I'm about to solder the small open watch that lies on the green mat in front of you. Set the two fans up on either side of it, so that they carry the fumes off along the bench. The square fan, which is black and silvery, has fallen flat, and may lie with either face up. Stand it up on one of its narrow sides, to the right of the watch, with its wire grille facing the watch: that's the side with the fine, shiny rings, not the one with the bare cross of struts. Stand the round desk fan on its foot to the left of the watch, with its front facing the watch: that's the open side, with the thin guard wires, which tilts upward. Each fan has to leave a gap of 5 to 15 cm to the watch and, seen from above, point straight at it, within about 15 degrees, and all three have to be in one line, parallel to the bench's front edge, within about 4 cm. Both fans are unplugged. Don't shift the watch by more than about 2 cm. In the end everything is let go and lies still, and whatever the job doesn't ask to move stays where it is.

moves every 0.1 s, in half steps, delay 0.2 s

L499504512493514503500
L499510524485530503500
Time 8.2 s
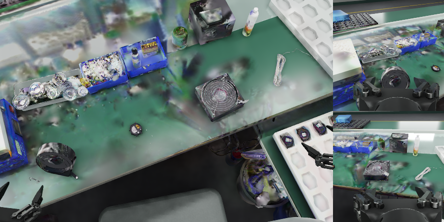C570 R602720310454557568584502554090e592699181 L414717276509557582599498490089e432676135

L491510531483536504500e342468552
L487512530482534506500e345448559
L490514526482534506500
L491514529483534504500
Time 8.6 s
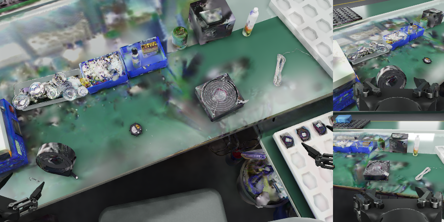C570 R602720310454557568584502554090e592699181 L414719281526566571594498467089e410671143

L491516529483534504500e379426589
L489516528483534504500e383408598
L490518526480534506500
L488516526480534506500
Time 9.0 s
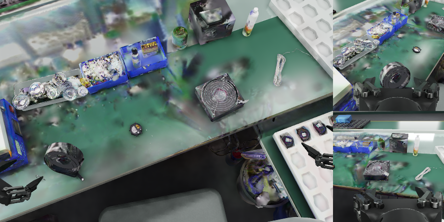C570 R602720310454557568584502554090e592699181 L414721287540574554583496444089e386657161

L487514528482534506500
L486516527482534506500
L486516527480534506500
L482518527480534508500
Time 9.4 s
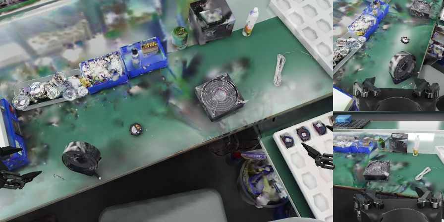C570 R602720310454557568584502554090e592699181 L414723293549581533566490426089e371635187

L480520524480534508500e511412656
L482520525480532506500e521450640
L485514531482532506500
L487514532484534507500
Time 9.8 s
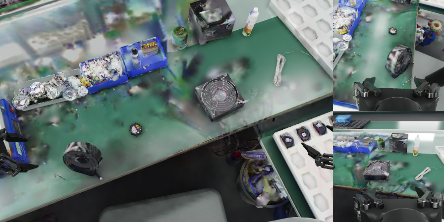C570 R602720310454557568584502554090e592699181 L413725298552585508546480413089e370614219

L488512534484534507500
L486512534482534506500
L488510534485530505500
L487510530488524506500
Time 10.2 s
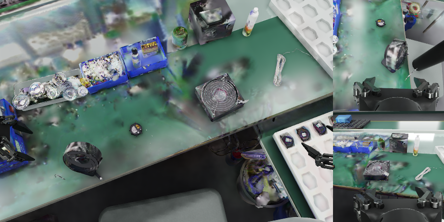C570 R602720310454557568584502554090e592699181 L412727303548586484523470407089e378611242

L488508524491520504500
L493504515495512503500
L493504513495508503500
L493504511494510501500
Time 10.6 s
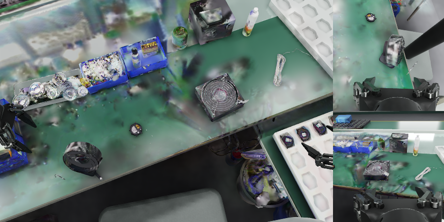C570 R602720310454557568584502554090e592699181 L410729308543586472510464407089e386614257

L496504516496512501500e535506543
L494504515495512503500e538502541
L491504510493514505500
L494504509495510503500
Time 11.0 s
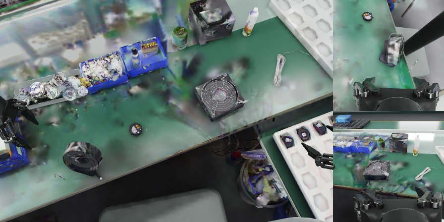C570 R602720310454557568584502554090e592699181 L410729309539585465503461408089e391616263

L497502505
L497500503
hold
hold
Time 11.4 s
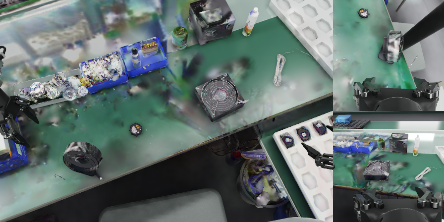C570 R602720310454557568584502554090e592699181 L409730310537585461499459409089e395617268

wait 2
L529504500500502500500
L560508499500506500500
L571508496500508498500
L569508495500508498500
L569512495500508500500e532486524
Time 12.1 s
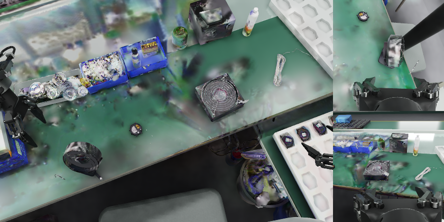C570 R602720310454557568584502554090e592699181 L418731311536585460497459409089e397616269

L567510495498508500500e533488526
L551524483498506500500
L537538480
L526532477
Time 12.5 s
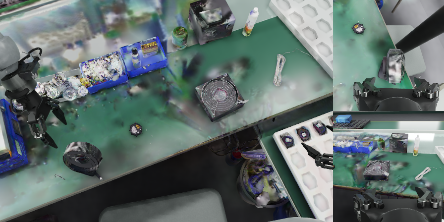C570 R602720310454557568584502554090e592699181 L430734310534585459492459409089e402614273

L517528481
L512528484
L511530480
L508524483e510504509
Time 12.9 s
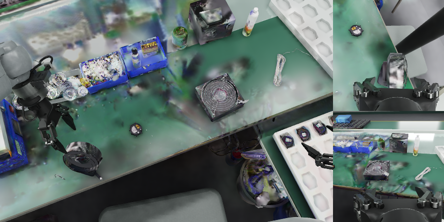C570 R602720310454557568584502554090e592699181 L434740307534585459492459409089e403616274

L507518489e512500509
L504514491
L504512493
L507512489
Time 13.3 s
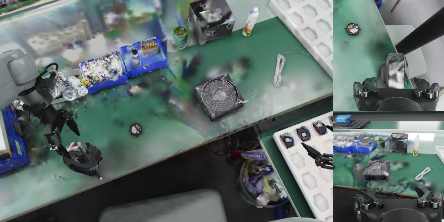C570 R602720310454557568584502554090e592699181 L436744305534585459492459409089e404617275

L506512491
L504512491
L502510492
L501506494500500502460
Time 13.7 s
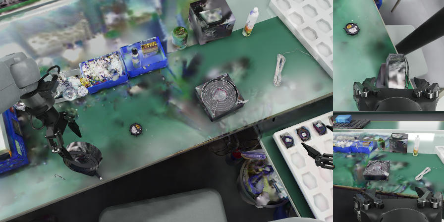C570 R602720310454557568584502554090e592699181 L437746304534584459492459409089e404618275

L501504496500500502460
L501502496500502500460
L498500498500500500460
L498500498500500500460
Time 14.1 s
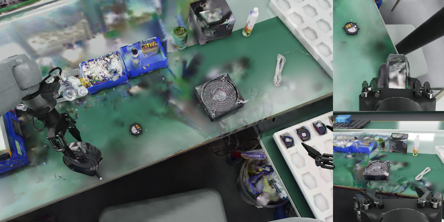C570 R602720310454557568584502554090e592699181 L437747304534585459492459409064e404618275

L498502498500500500460
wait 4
L498486498500486500490
L496470499500472500490
L497470503498464500490
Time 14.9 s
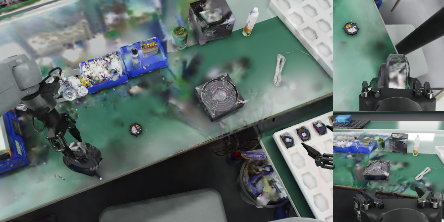C570 R602720310454557568584502554090e592699181 L437746303535585460495459409064e403617274

L502480511500464498490
L503490507500464498490
L501490506500464498490
L502488509502464498490
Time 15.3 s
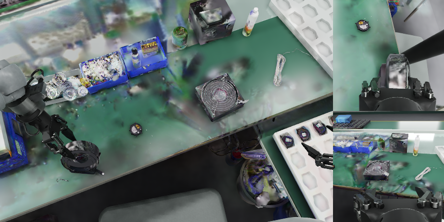C570 R602720310454557568584502554090e592699181 L435743303544585469519458411064e396614268

L502490509502462500490
L505490507500462498490
L505490507500462498490e462502452
L502490509500462498490
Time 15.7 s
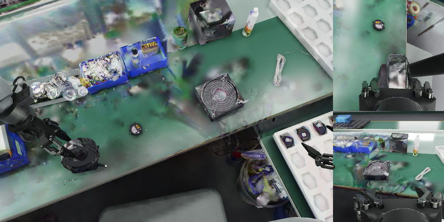C570 R602720310454557568584502554090e592699181 L435743304550585483542459419064e389613260

L508488510503464497490
L509488512502464498490
L508488510500462498490
L510488510503464497490
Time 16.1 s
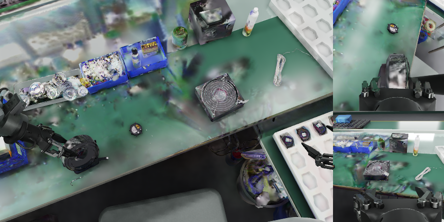C570 R602720310454557568584502554090e592699181 L433743304552585497563459434064e382614250

L508488510503464497490
L510488509500464498490
L510486510502464498490
L512486511503464497490
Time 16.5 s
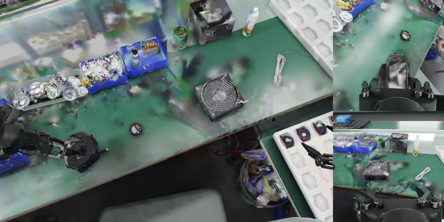C570 R602720310454557568584502554090e592699181 L433744305551586511579459454064e376615241

L510488510503462497490e487496466
L510488510502464498490e492494473
L510490509502464498490
L511492507500464498490
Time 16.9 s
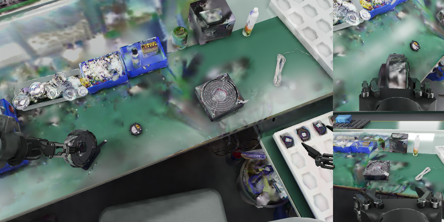C570 R602720310454557568584502554090e592699181 L433743306545586525589460476064e373616233

L513490507500464498490
L511488513503464497490
L512488511505464497490
L510492509502464498490
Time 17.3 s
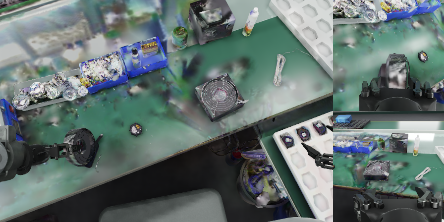C570 R602720310454557568584502554090e592699181 L433743306537586536592460501064e371617227

L513492507502464498490
L512494511502464498490
L512496509502464498490
L512500509502480498490
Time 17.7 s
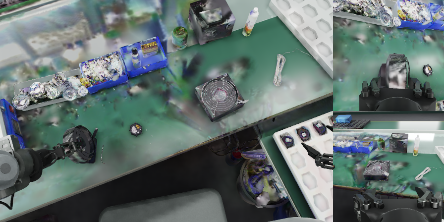C570 R602720310454557568584502554090e592699181 L433744307525586545588460526064e370620225

L513502507502494498490
L504502509
L504502511502498498490
L503504513
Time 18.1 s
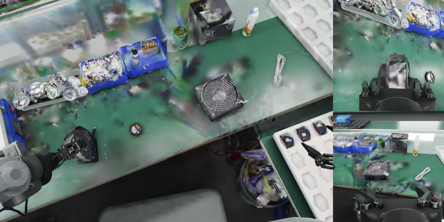C570 R602720310454557568584502554090e592699181 L435746306521586547585460535064e370621226

L501500515502498498490
L500500500500500500490
hold
L498488500
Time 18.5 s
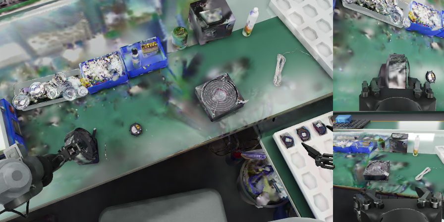C570 R602720310454557568584502554090e592699181 L435747306521586547585460535064e370622226

L499488504
L500490508
L502492509
L502492511
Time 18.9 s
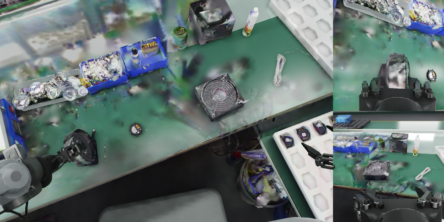C570 R602720310454557568584502554090e592699181 L434746304520586546585461535064e370621225

L502492511502498498526
L502492511502498498526
L502492509502500498523
L502500500500500500507
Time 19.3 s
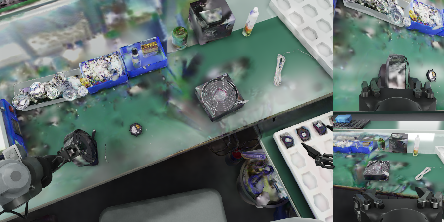C570 R602720310454557568584502554090e592699181 L434745305520586547585460535082e370621225

hold
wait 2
L489458475
L478416452
L480394446
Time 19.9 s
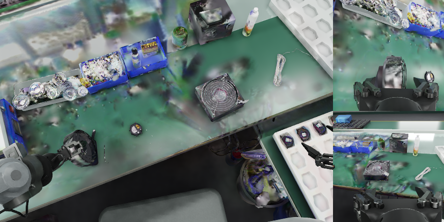C570 R602720310454557568584502554090e592699181 L433743304520586547585461536088e369624217

L485392447
L496432474
L506470501505500497500
L499496504
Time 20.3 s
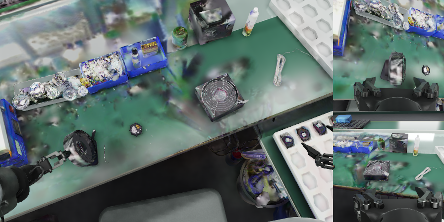C570 R602720310454557568584502554090e592699181 L430725293521586547584460536088e368631189

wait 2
R502498502e504498501
R501488513502498498500e516494502
R504476526505496497500e534486506
R504466536507494495500e554476508
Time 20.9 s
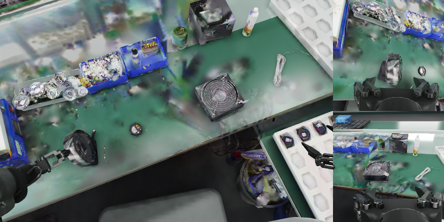C570 R602719311454557569584502554090e594698182 L430724294521586547585460535088e369634186

R503456548509492496500e569466514
R497448557509490496500e582456519
R493442566510490494500e592446527
R484438572509488496500e599434535
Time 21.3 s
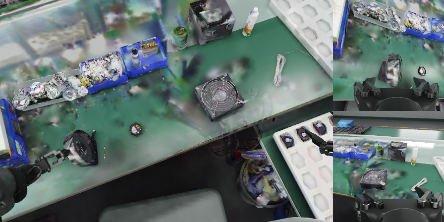C570 R603709320452552571582497558090e605692185 L429724294521586547585460535088e369634186

R470438577509486498500e604424546
R461444581505488497500e606412559
R448450583500488498500e602402573
R436458584498488502500e595394587
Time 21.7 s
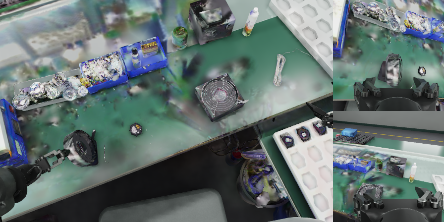C570 R598696336448547571578492562090e624678194 L429724294521586547585460535088e369634186

R427472584493490503500e586388600
R420490580487492501500e573382613
R411508576484494498500e555382626
R406528571480496497500e537384634
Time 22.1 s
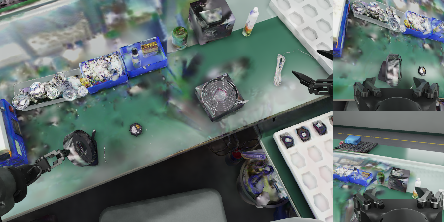C570 R585688353443547568576498565090e639658211 L429724294521586547585460535088e369634186

R404546562477498495500e519386642
R408564553473500492500e500392646
R409582541472502489500e483402648
R414596527471504485500e465414646
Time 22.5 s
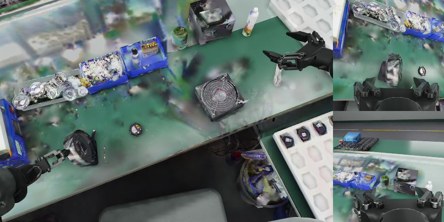C570 R568695367445556561577508563090e644637236 L429724294521586547585460535088e369634186

R419604514469506483500e449424642
R432606503472506479500e438432636
R440606492472506477500e428446625
R451608481473506475500e423458614
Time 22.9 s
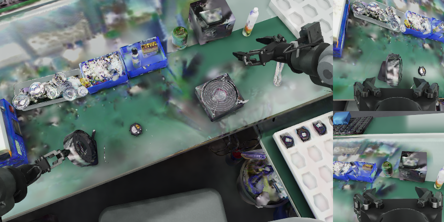C570 R554714372455573552583512555090e637623262 L429724294521586547585460535088e369634186

R458600476477506476500e419468603
R468592470481506477500e422476589
R477580468483504478500e426484573
R482566469486502478500e435490561
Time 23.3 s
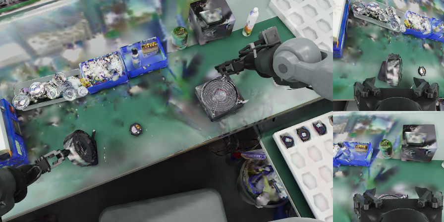C570 R547733368470586541588508547090e623615282 L429724294521586547585460535088e369634186

R488550473489502483500e444492547
R491538477491500488500e457496533
R496522489496500491500e475498521
R499510496e488500509
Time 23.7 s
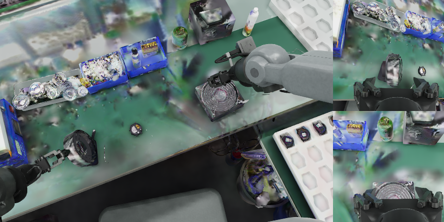C570 R545743362481592534590502545090e613613291 L429724294521586547585460535088e369634186

R498504498
R498502498
R498502498
hold
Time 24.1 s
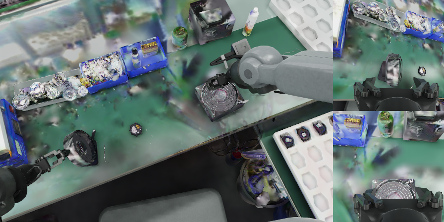C570 R545744362483593534590500544090e610613294 L429724294521586547585460535088e369634186

hold
R487514522498500500486
R475528548498500500486
R466532560500500500490
R470544551
R472556541
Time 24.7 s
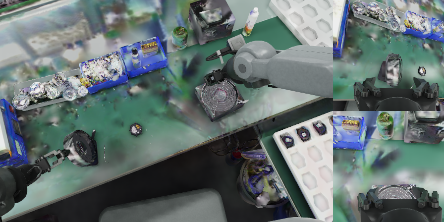C570 R541748369483593533590500544077e604616298 L429724294521586547585460535088e369634186

R481552529
R490554506
R500560490e478528514
R514544466e500512500
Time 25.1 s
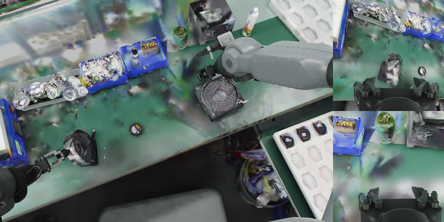C570 R538758375483593534590500544077e597622303 L429724294521586547585460535088e369634186

R523520452
R528502451
R535506438
R538512431
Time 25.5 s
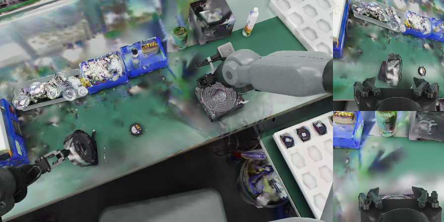C570 R539762370482592536590500544077e598623303 L429724294521586547585460535088e369634186

R540516425492500498500
R540520425492500498500
R539522429493500496500
R536524432491500496500
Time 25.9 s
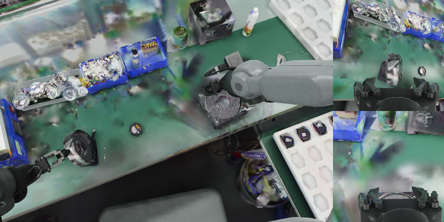C570 R543760363481591537590501544077e604621299 L429724294521586547585460535088e369634186

R529526443489500495500
R529528445489500495500
R529528443491500496500
R530528441491500496500
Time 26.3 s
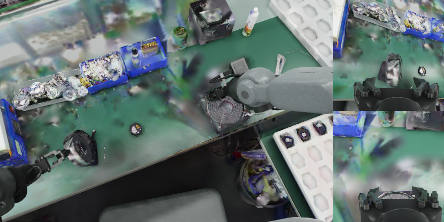C570 R545760359481591537590501544077e608620296 L429724294521586547585460535088e369634186

R529530443489500495500
R529530445489500493500
R529530445489500493500
R529530445489500495500
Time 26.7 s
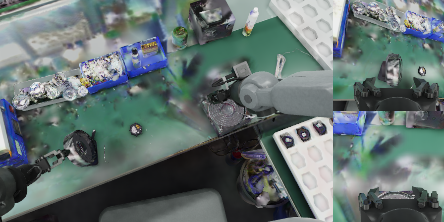C570 R546759357481590538590501544077e610620295 L429724294521586547585460535088e369634186

R529530445489500495500
R529532447489500495500
R526532450489498493500
R525532452487498493500
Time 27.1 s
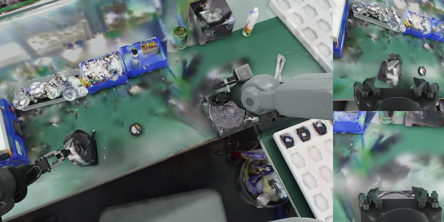C570 R547759356480590538590501544077e611620294 L429724294521586547585460535088e369634186

R525532452487500493500
R525532452487500493500
R525532454489500493500
R525532454489500495500
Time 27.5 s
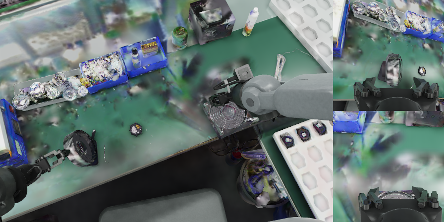C570 R547759355481590538590501544077e611620294 L429724294521586547585460535088e369634186

R525532454489500495500
R525532454489500495500
R525532454489500493500
R525532454489500493500
R513524472489500493500
R503518488489500495500
R500516492489500495500
R494514499489500495500
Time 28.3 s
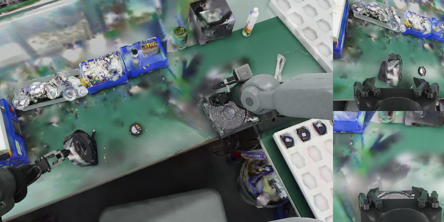C570 R547760356482591536590501543077e609620295 L429724294521586547585460535088e369634186

R490512506491500496500
R487510511493498496500
R492504508
R492506508495500497500
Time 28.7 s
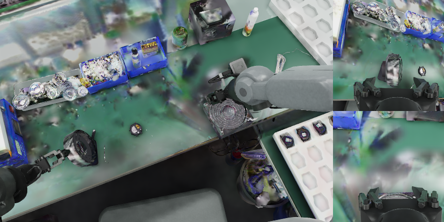C570 R546762356485594530590501543077e605620298 L429724294521586547585460535088e369634186

R495510505493500496500
R492510508493500496500
R495510505495500497500
R494508507494500499500
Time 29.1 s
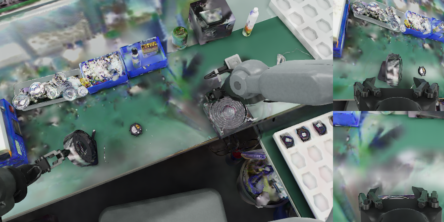C570 R545764357487596526590500543077e601621300 L429724294521586547585460535088e369634186

R495508505494500499500
R496508509495500497500
R495506505
R495502505
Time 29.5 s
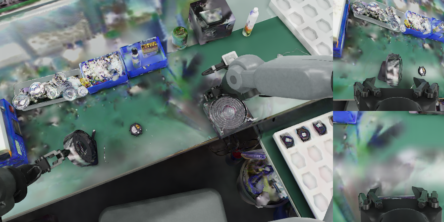C570 R545766358489597522590501543077e598622302 L429724294521586547585460535088e369634186

Re491492504
Re491492504
R500498502
R500498502
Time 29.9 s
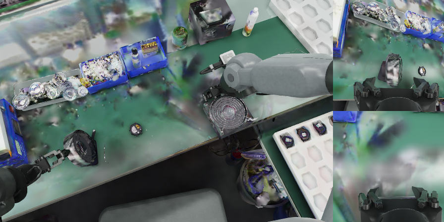C570 R545766358489597521590500543077e596622303 L429724294521586547585460535088e369634186

hold
R507498489
R514498474
R514500476
R516502475
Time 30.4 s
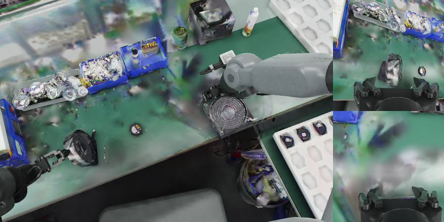C570 R545765357489597522590501544077e597621303 L429724294521586547585460535088e369634186

R517506469
R520508466
R516508475
R513506480
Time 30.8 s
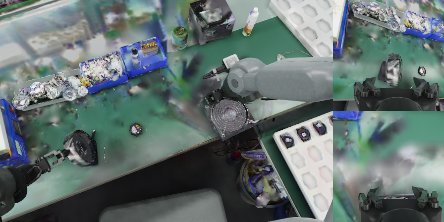C570 R546765354489597522590501543077e600620301 L429724294521586547585460535088e369634186

R512504482
R513504480
R513504480
R513506480
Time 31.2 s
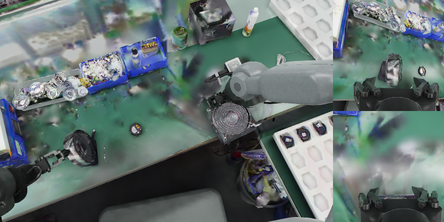C570 R548765352489597522590501543077e601619300 L429724294521586547585460535088e369634186

R513506480
R511506480
R510506484
R507506487
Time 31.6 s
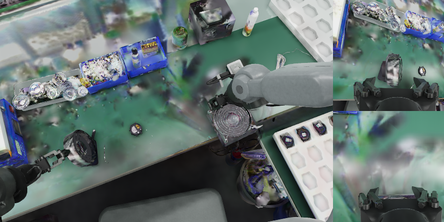C570 R548764350489597522590501543077e603619300 L429724294521586547585460535088e369634186

R507506489
R507506489
R507506489
R506506493
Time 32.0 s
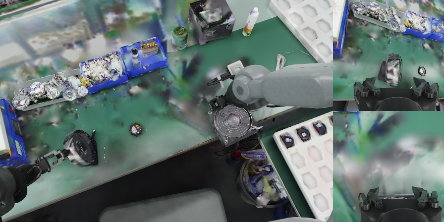C570 R549765350489597522590501543077e603619299 L429724294521586547585460535088e369634186

R503504495
R501502496
R501502496
hold
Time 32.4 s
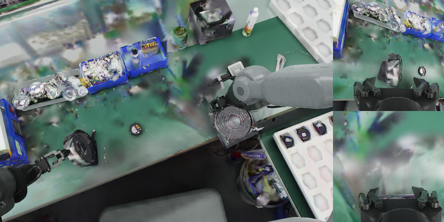C570 R549765349489597522590501543077e603619299 L429724294521586547585460535088e369634186

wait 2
R495490513
R488476526
R485456531513492499500
R482438533525484499500
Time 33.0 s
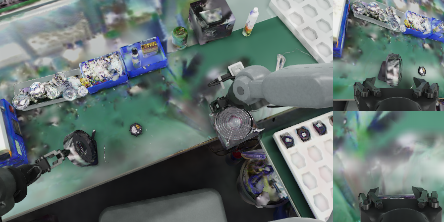C570 R550765348490598519590501543077e603618299 L429724294521586547585460535088e369634186

R491434512528480496500
R498432508530478495500
R500440498532476495500
R506448491532478495500
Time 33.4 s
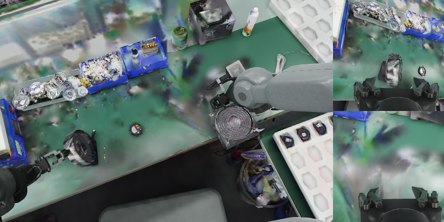C570 R549754352490593535583488555077e607613296 L429724294521586547585460535088e369634186

R513460480530478496500
R516464477530478496500
R525472471530478495500
R526478467530478495500
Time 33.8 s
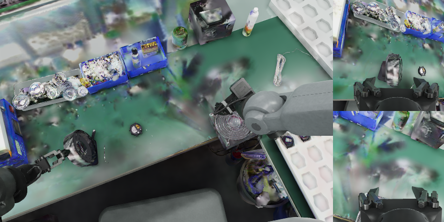C570 R551746348486584553572472564077e613610290 L429724294521586547585460535088e369634186

R529484464530478495506
R529486462530478495506
R532490460528478494507
R534492459528478494500
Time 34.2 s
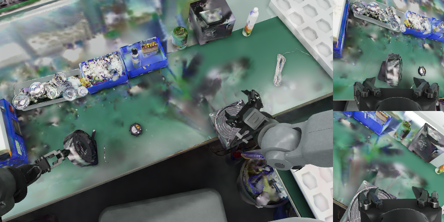C570 R556742342479571568558453567081e619611285 L429724294521586547585460535088e369634186

R536494459528478494505
R536498457528480494500
R538502461528480492500e539544466
R538506459528478492500e542548458
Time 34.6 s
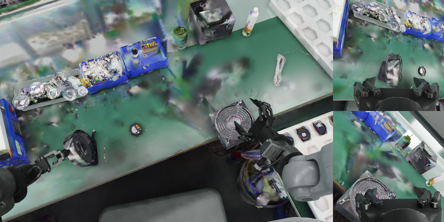C570 R562739333470556577545437563087e624616281 L429724294521586547585460535088e369634186

R543508463528480494500
R544512461528480494500
R539516462528480492500e536556451
R539520462528478492500e537558445
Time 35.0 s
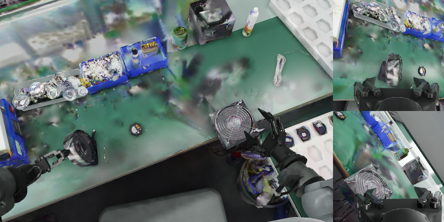C570 R568740325458541581531422555087e630625275 L429724294521586547585460535088e369634186

R545518465530480493500
R543524465530480493500
R526532467528476492500e491570504
R517540471527474492500e485576503
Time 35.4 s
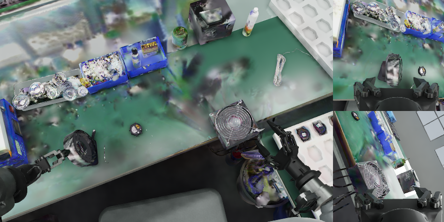C570 R575742318448525582520410540087e633637270 L429724294521586547585460535088e369634186

R516544483528476492500
R503552488528476492500
R498554498528478492500
R504550501524484493500
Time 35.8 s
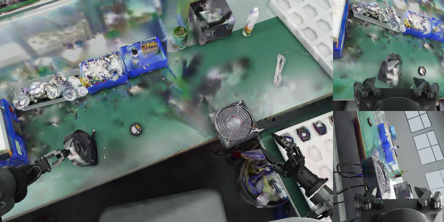C570 R577749313434512574509403523087e632652268 L429724294521586547585460535088e369634186

R505542503519488496500
R502524502511494498500
R501518504509496498500
R497516505511492498500
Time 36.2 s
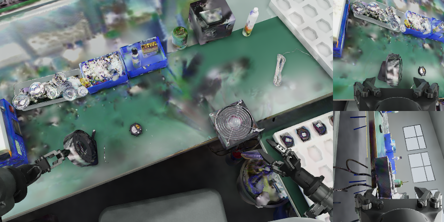C570 R578757313428505569503401511087e632664259 L429724294521586547585460535088e369634186

R498516510511492498500
R500514508508496500500
R498512508506496499500
R498510508506498499500
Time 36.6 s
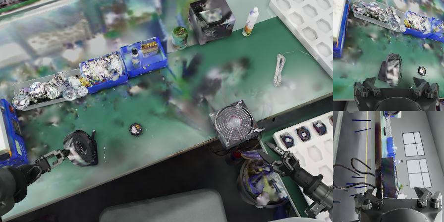C570 R577760313424503565501400505087e631670254 L429724294521586547585460535088e369634186

R498508508506496499500
R498508508506496499500
R500506510506498499500
R500502508
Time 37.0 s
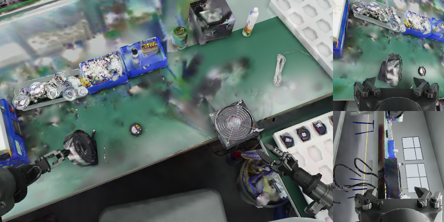C570 R577763312422501563500400502087e630674251 L429724294521586547585460535088e369634186

R498498508
R499498506
R498498508
R498498508
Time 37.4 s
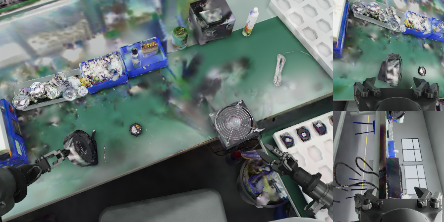C570 R577763313422501562500400501087e630676249 L429724294521586547585460535088e369634186

R499496506
R499498504
hold
hold
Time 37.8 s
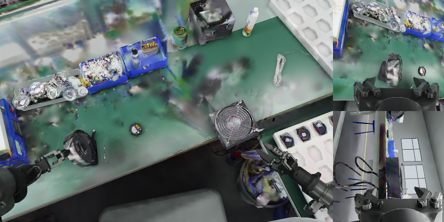C570 R577763313422500562500400500087e629676249 L429724294521586547585460535088e369634186

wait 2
R477500519
R459500534
R462496530
R470496524e497508495
R474500523e498508491
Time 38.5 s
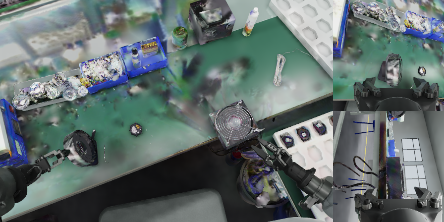C570 R571763318422500562500400500087e629677250 L429724294521586547585460535088e369634186

R475498521
R478500514
R481500512
R485500511
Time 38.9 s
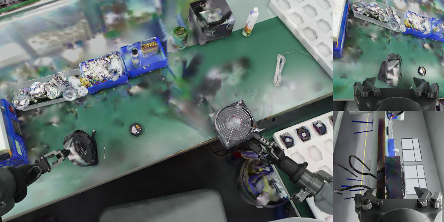C570 R567763322422500562500400500087e628677250 L429724294521586547585460535088e369634186

R488500509
R490500508e498508489
R492500508e499508487
R495500505
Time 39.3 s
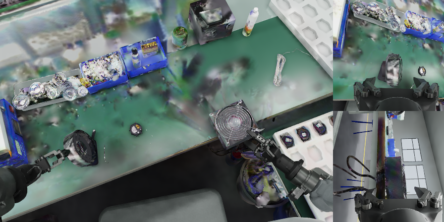C570 R564763324422500562500400500087e628678250 L429724294521586547585460535088e369634186

R491502502
R493502503
R496500501500500500460
R498500502500500500460
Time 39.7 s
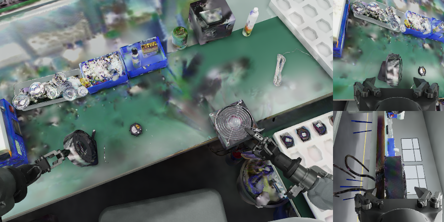C570 R563763325422500562500400500087e628679249 L429724294521586547585460535088e369634186

R500500500500500500460
R500500500500500500460
R500500500500500500460
R500498500500500502460
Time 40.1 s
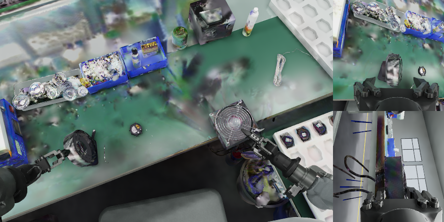C570 R563763325422500562500400500043e627679249 L429724294521586547585460535088e369634186

R500498500500500502460
R500498500502500500460
hold
hold
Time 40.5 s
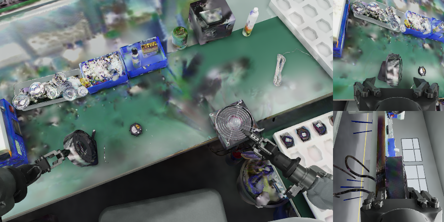C570 R563764325422500562500400500043e628679249 L429724294521586547585460535088e369634186

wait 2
R490478506501502494490
R481458512505502487490
R464446523511500478490
R455448535515500469490
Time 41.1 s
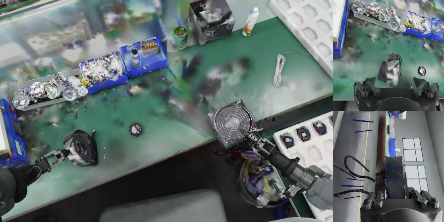C570 R560761325422503563496400499043e630675249 L429724294521586547585460535088e369634186

R445448535518500467490
R445448533518502467490
R446456529516502467490
R447458525516500467490
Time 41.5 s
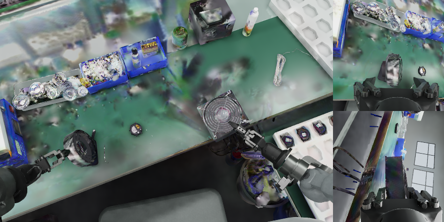C570 R550754331425515564471405489043e636664250 L429724294521586547585460535088e369634186

R450462521518500465490
R450466519518500465490
R450472513518500467490
R450472513518500467490
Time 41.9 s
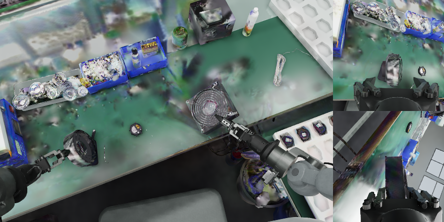C570 R541750334431527567447418479043e638657251 L429724294521586547585460535088e369634186

R451474509516502465490
R451472509518502465490
R450474505518500467490
R448478503517500469490
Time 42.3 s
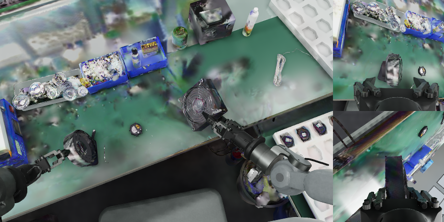C570 R532747336441537571427438472043e637656253 L429724294521586547585460535088e369634186

R449480499517500469490
R448484496518500467490
R449486497518500467490
R448486494517500469490
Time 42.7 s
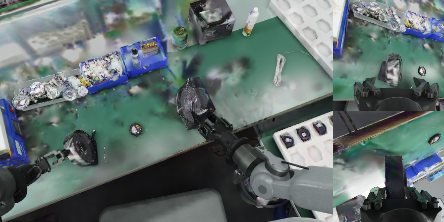C570 R525746336452543576414463466043e634661257 L429724294521586547585460535088e369634186

R454492496517500469490
R458498495515500471490
R470496497510500484490
R478498499509500490490
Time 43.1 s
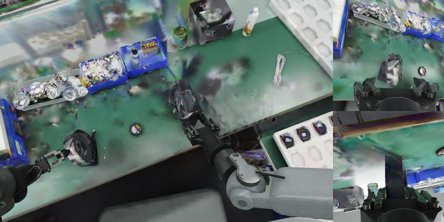C570 R518747334463546581407490464043e628669261 L429724294521586547585460535088e369634186

R489504502509502486490
R491506502507502489490
R492504500
R499506504
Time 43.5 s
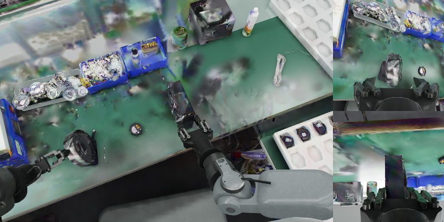C570 R515748334467545583407499463043e624674264 L429724294521586547585460535088e369634186

R503506505
R501504504
R499504504
R499504504
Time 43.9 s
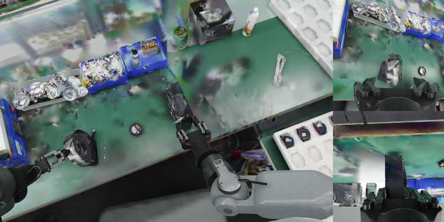C570 R515750334467545583407499463043e623675264 L429724294521586547585460535088e369634186

R500500502
hold
hold
hold
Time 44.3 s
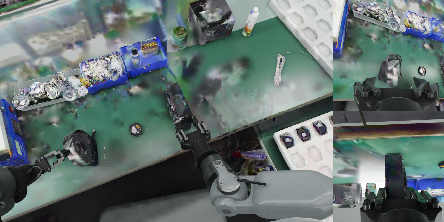C570 R515751334467545583407499463043e622676264 L429724294521586547585460535088e369634186

hold
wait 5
R502498502500500500540
R502500502500500500540
R502502500500500500540
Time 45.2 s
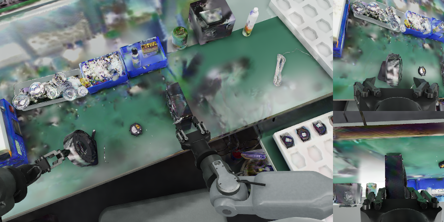C570 R515751334467544584407499464045e622676264 L429724294521586547585460535088e369634186

R502506498500500498525
R502506498498500498510
R503506497
hold
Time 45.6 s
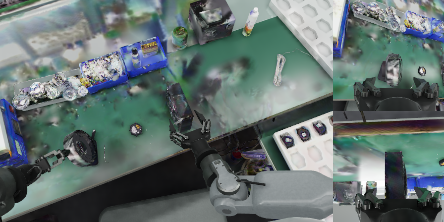C570 R515751334467544584407500464088e622676264 L429724294521586547585460535088e369634186

hold
hold
R510488474
R520474449
R525472436
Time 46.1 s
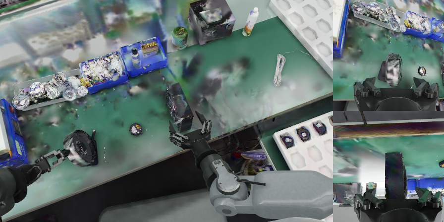C570 R515750333467544584407500464089e623675263 L429724294521586547585460535088e369634186

R521480452
R518484459
R516484465
R514488466
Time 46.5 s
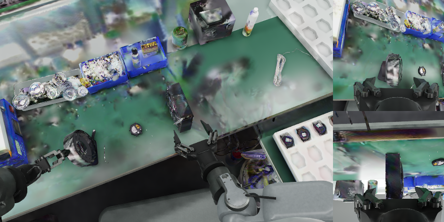C570 R519744323467544584407500463089e627672260 L429724294521586547585460535088e369634186

R514490473
R512492476e506488501
R508494481e505490503
R505492487
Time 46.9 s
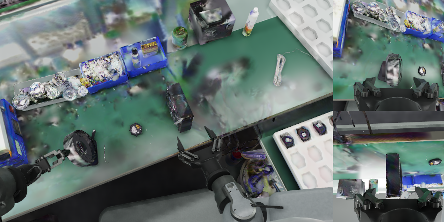C570 R521742317467544583407499464089e630670258 L429724294521586547585460535088e369634186

R504492491
R506496491
R507498489
R507496489
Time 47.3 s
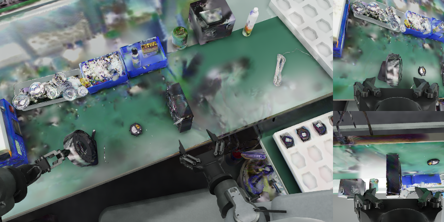C570 R522741315467544583407500463089e630668258 L429724294521586547585460535088e369634186

R505496489
R503498495
hold
hold
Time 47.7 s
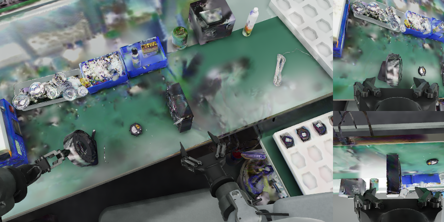C570 R523740314467544583407500463089e631667257 L429724294521586547585460535088e369634186

hold
hold
hold
hold
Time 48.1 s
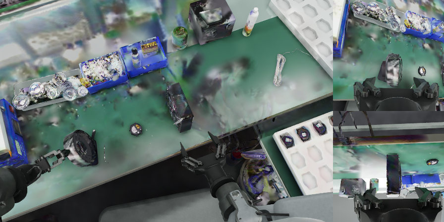C570 R523740314467544584407500463089e631667257 L429724294521586547585460535088e369634186

hold
hold
hold
hold
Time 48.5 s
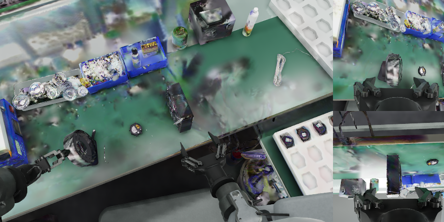C570 R523740314467544583407500463089e631667257 L429724294521586547585460535088e369634186

hold
hold
hold
hold
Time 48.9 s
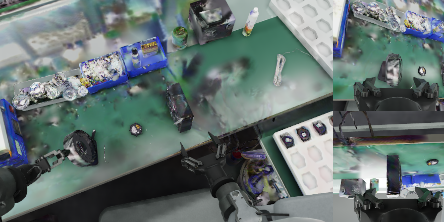C570 R523740314467544583407500464089e631667257 L429724294521586547585460535088e369634186

done
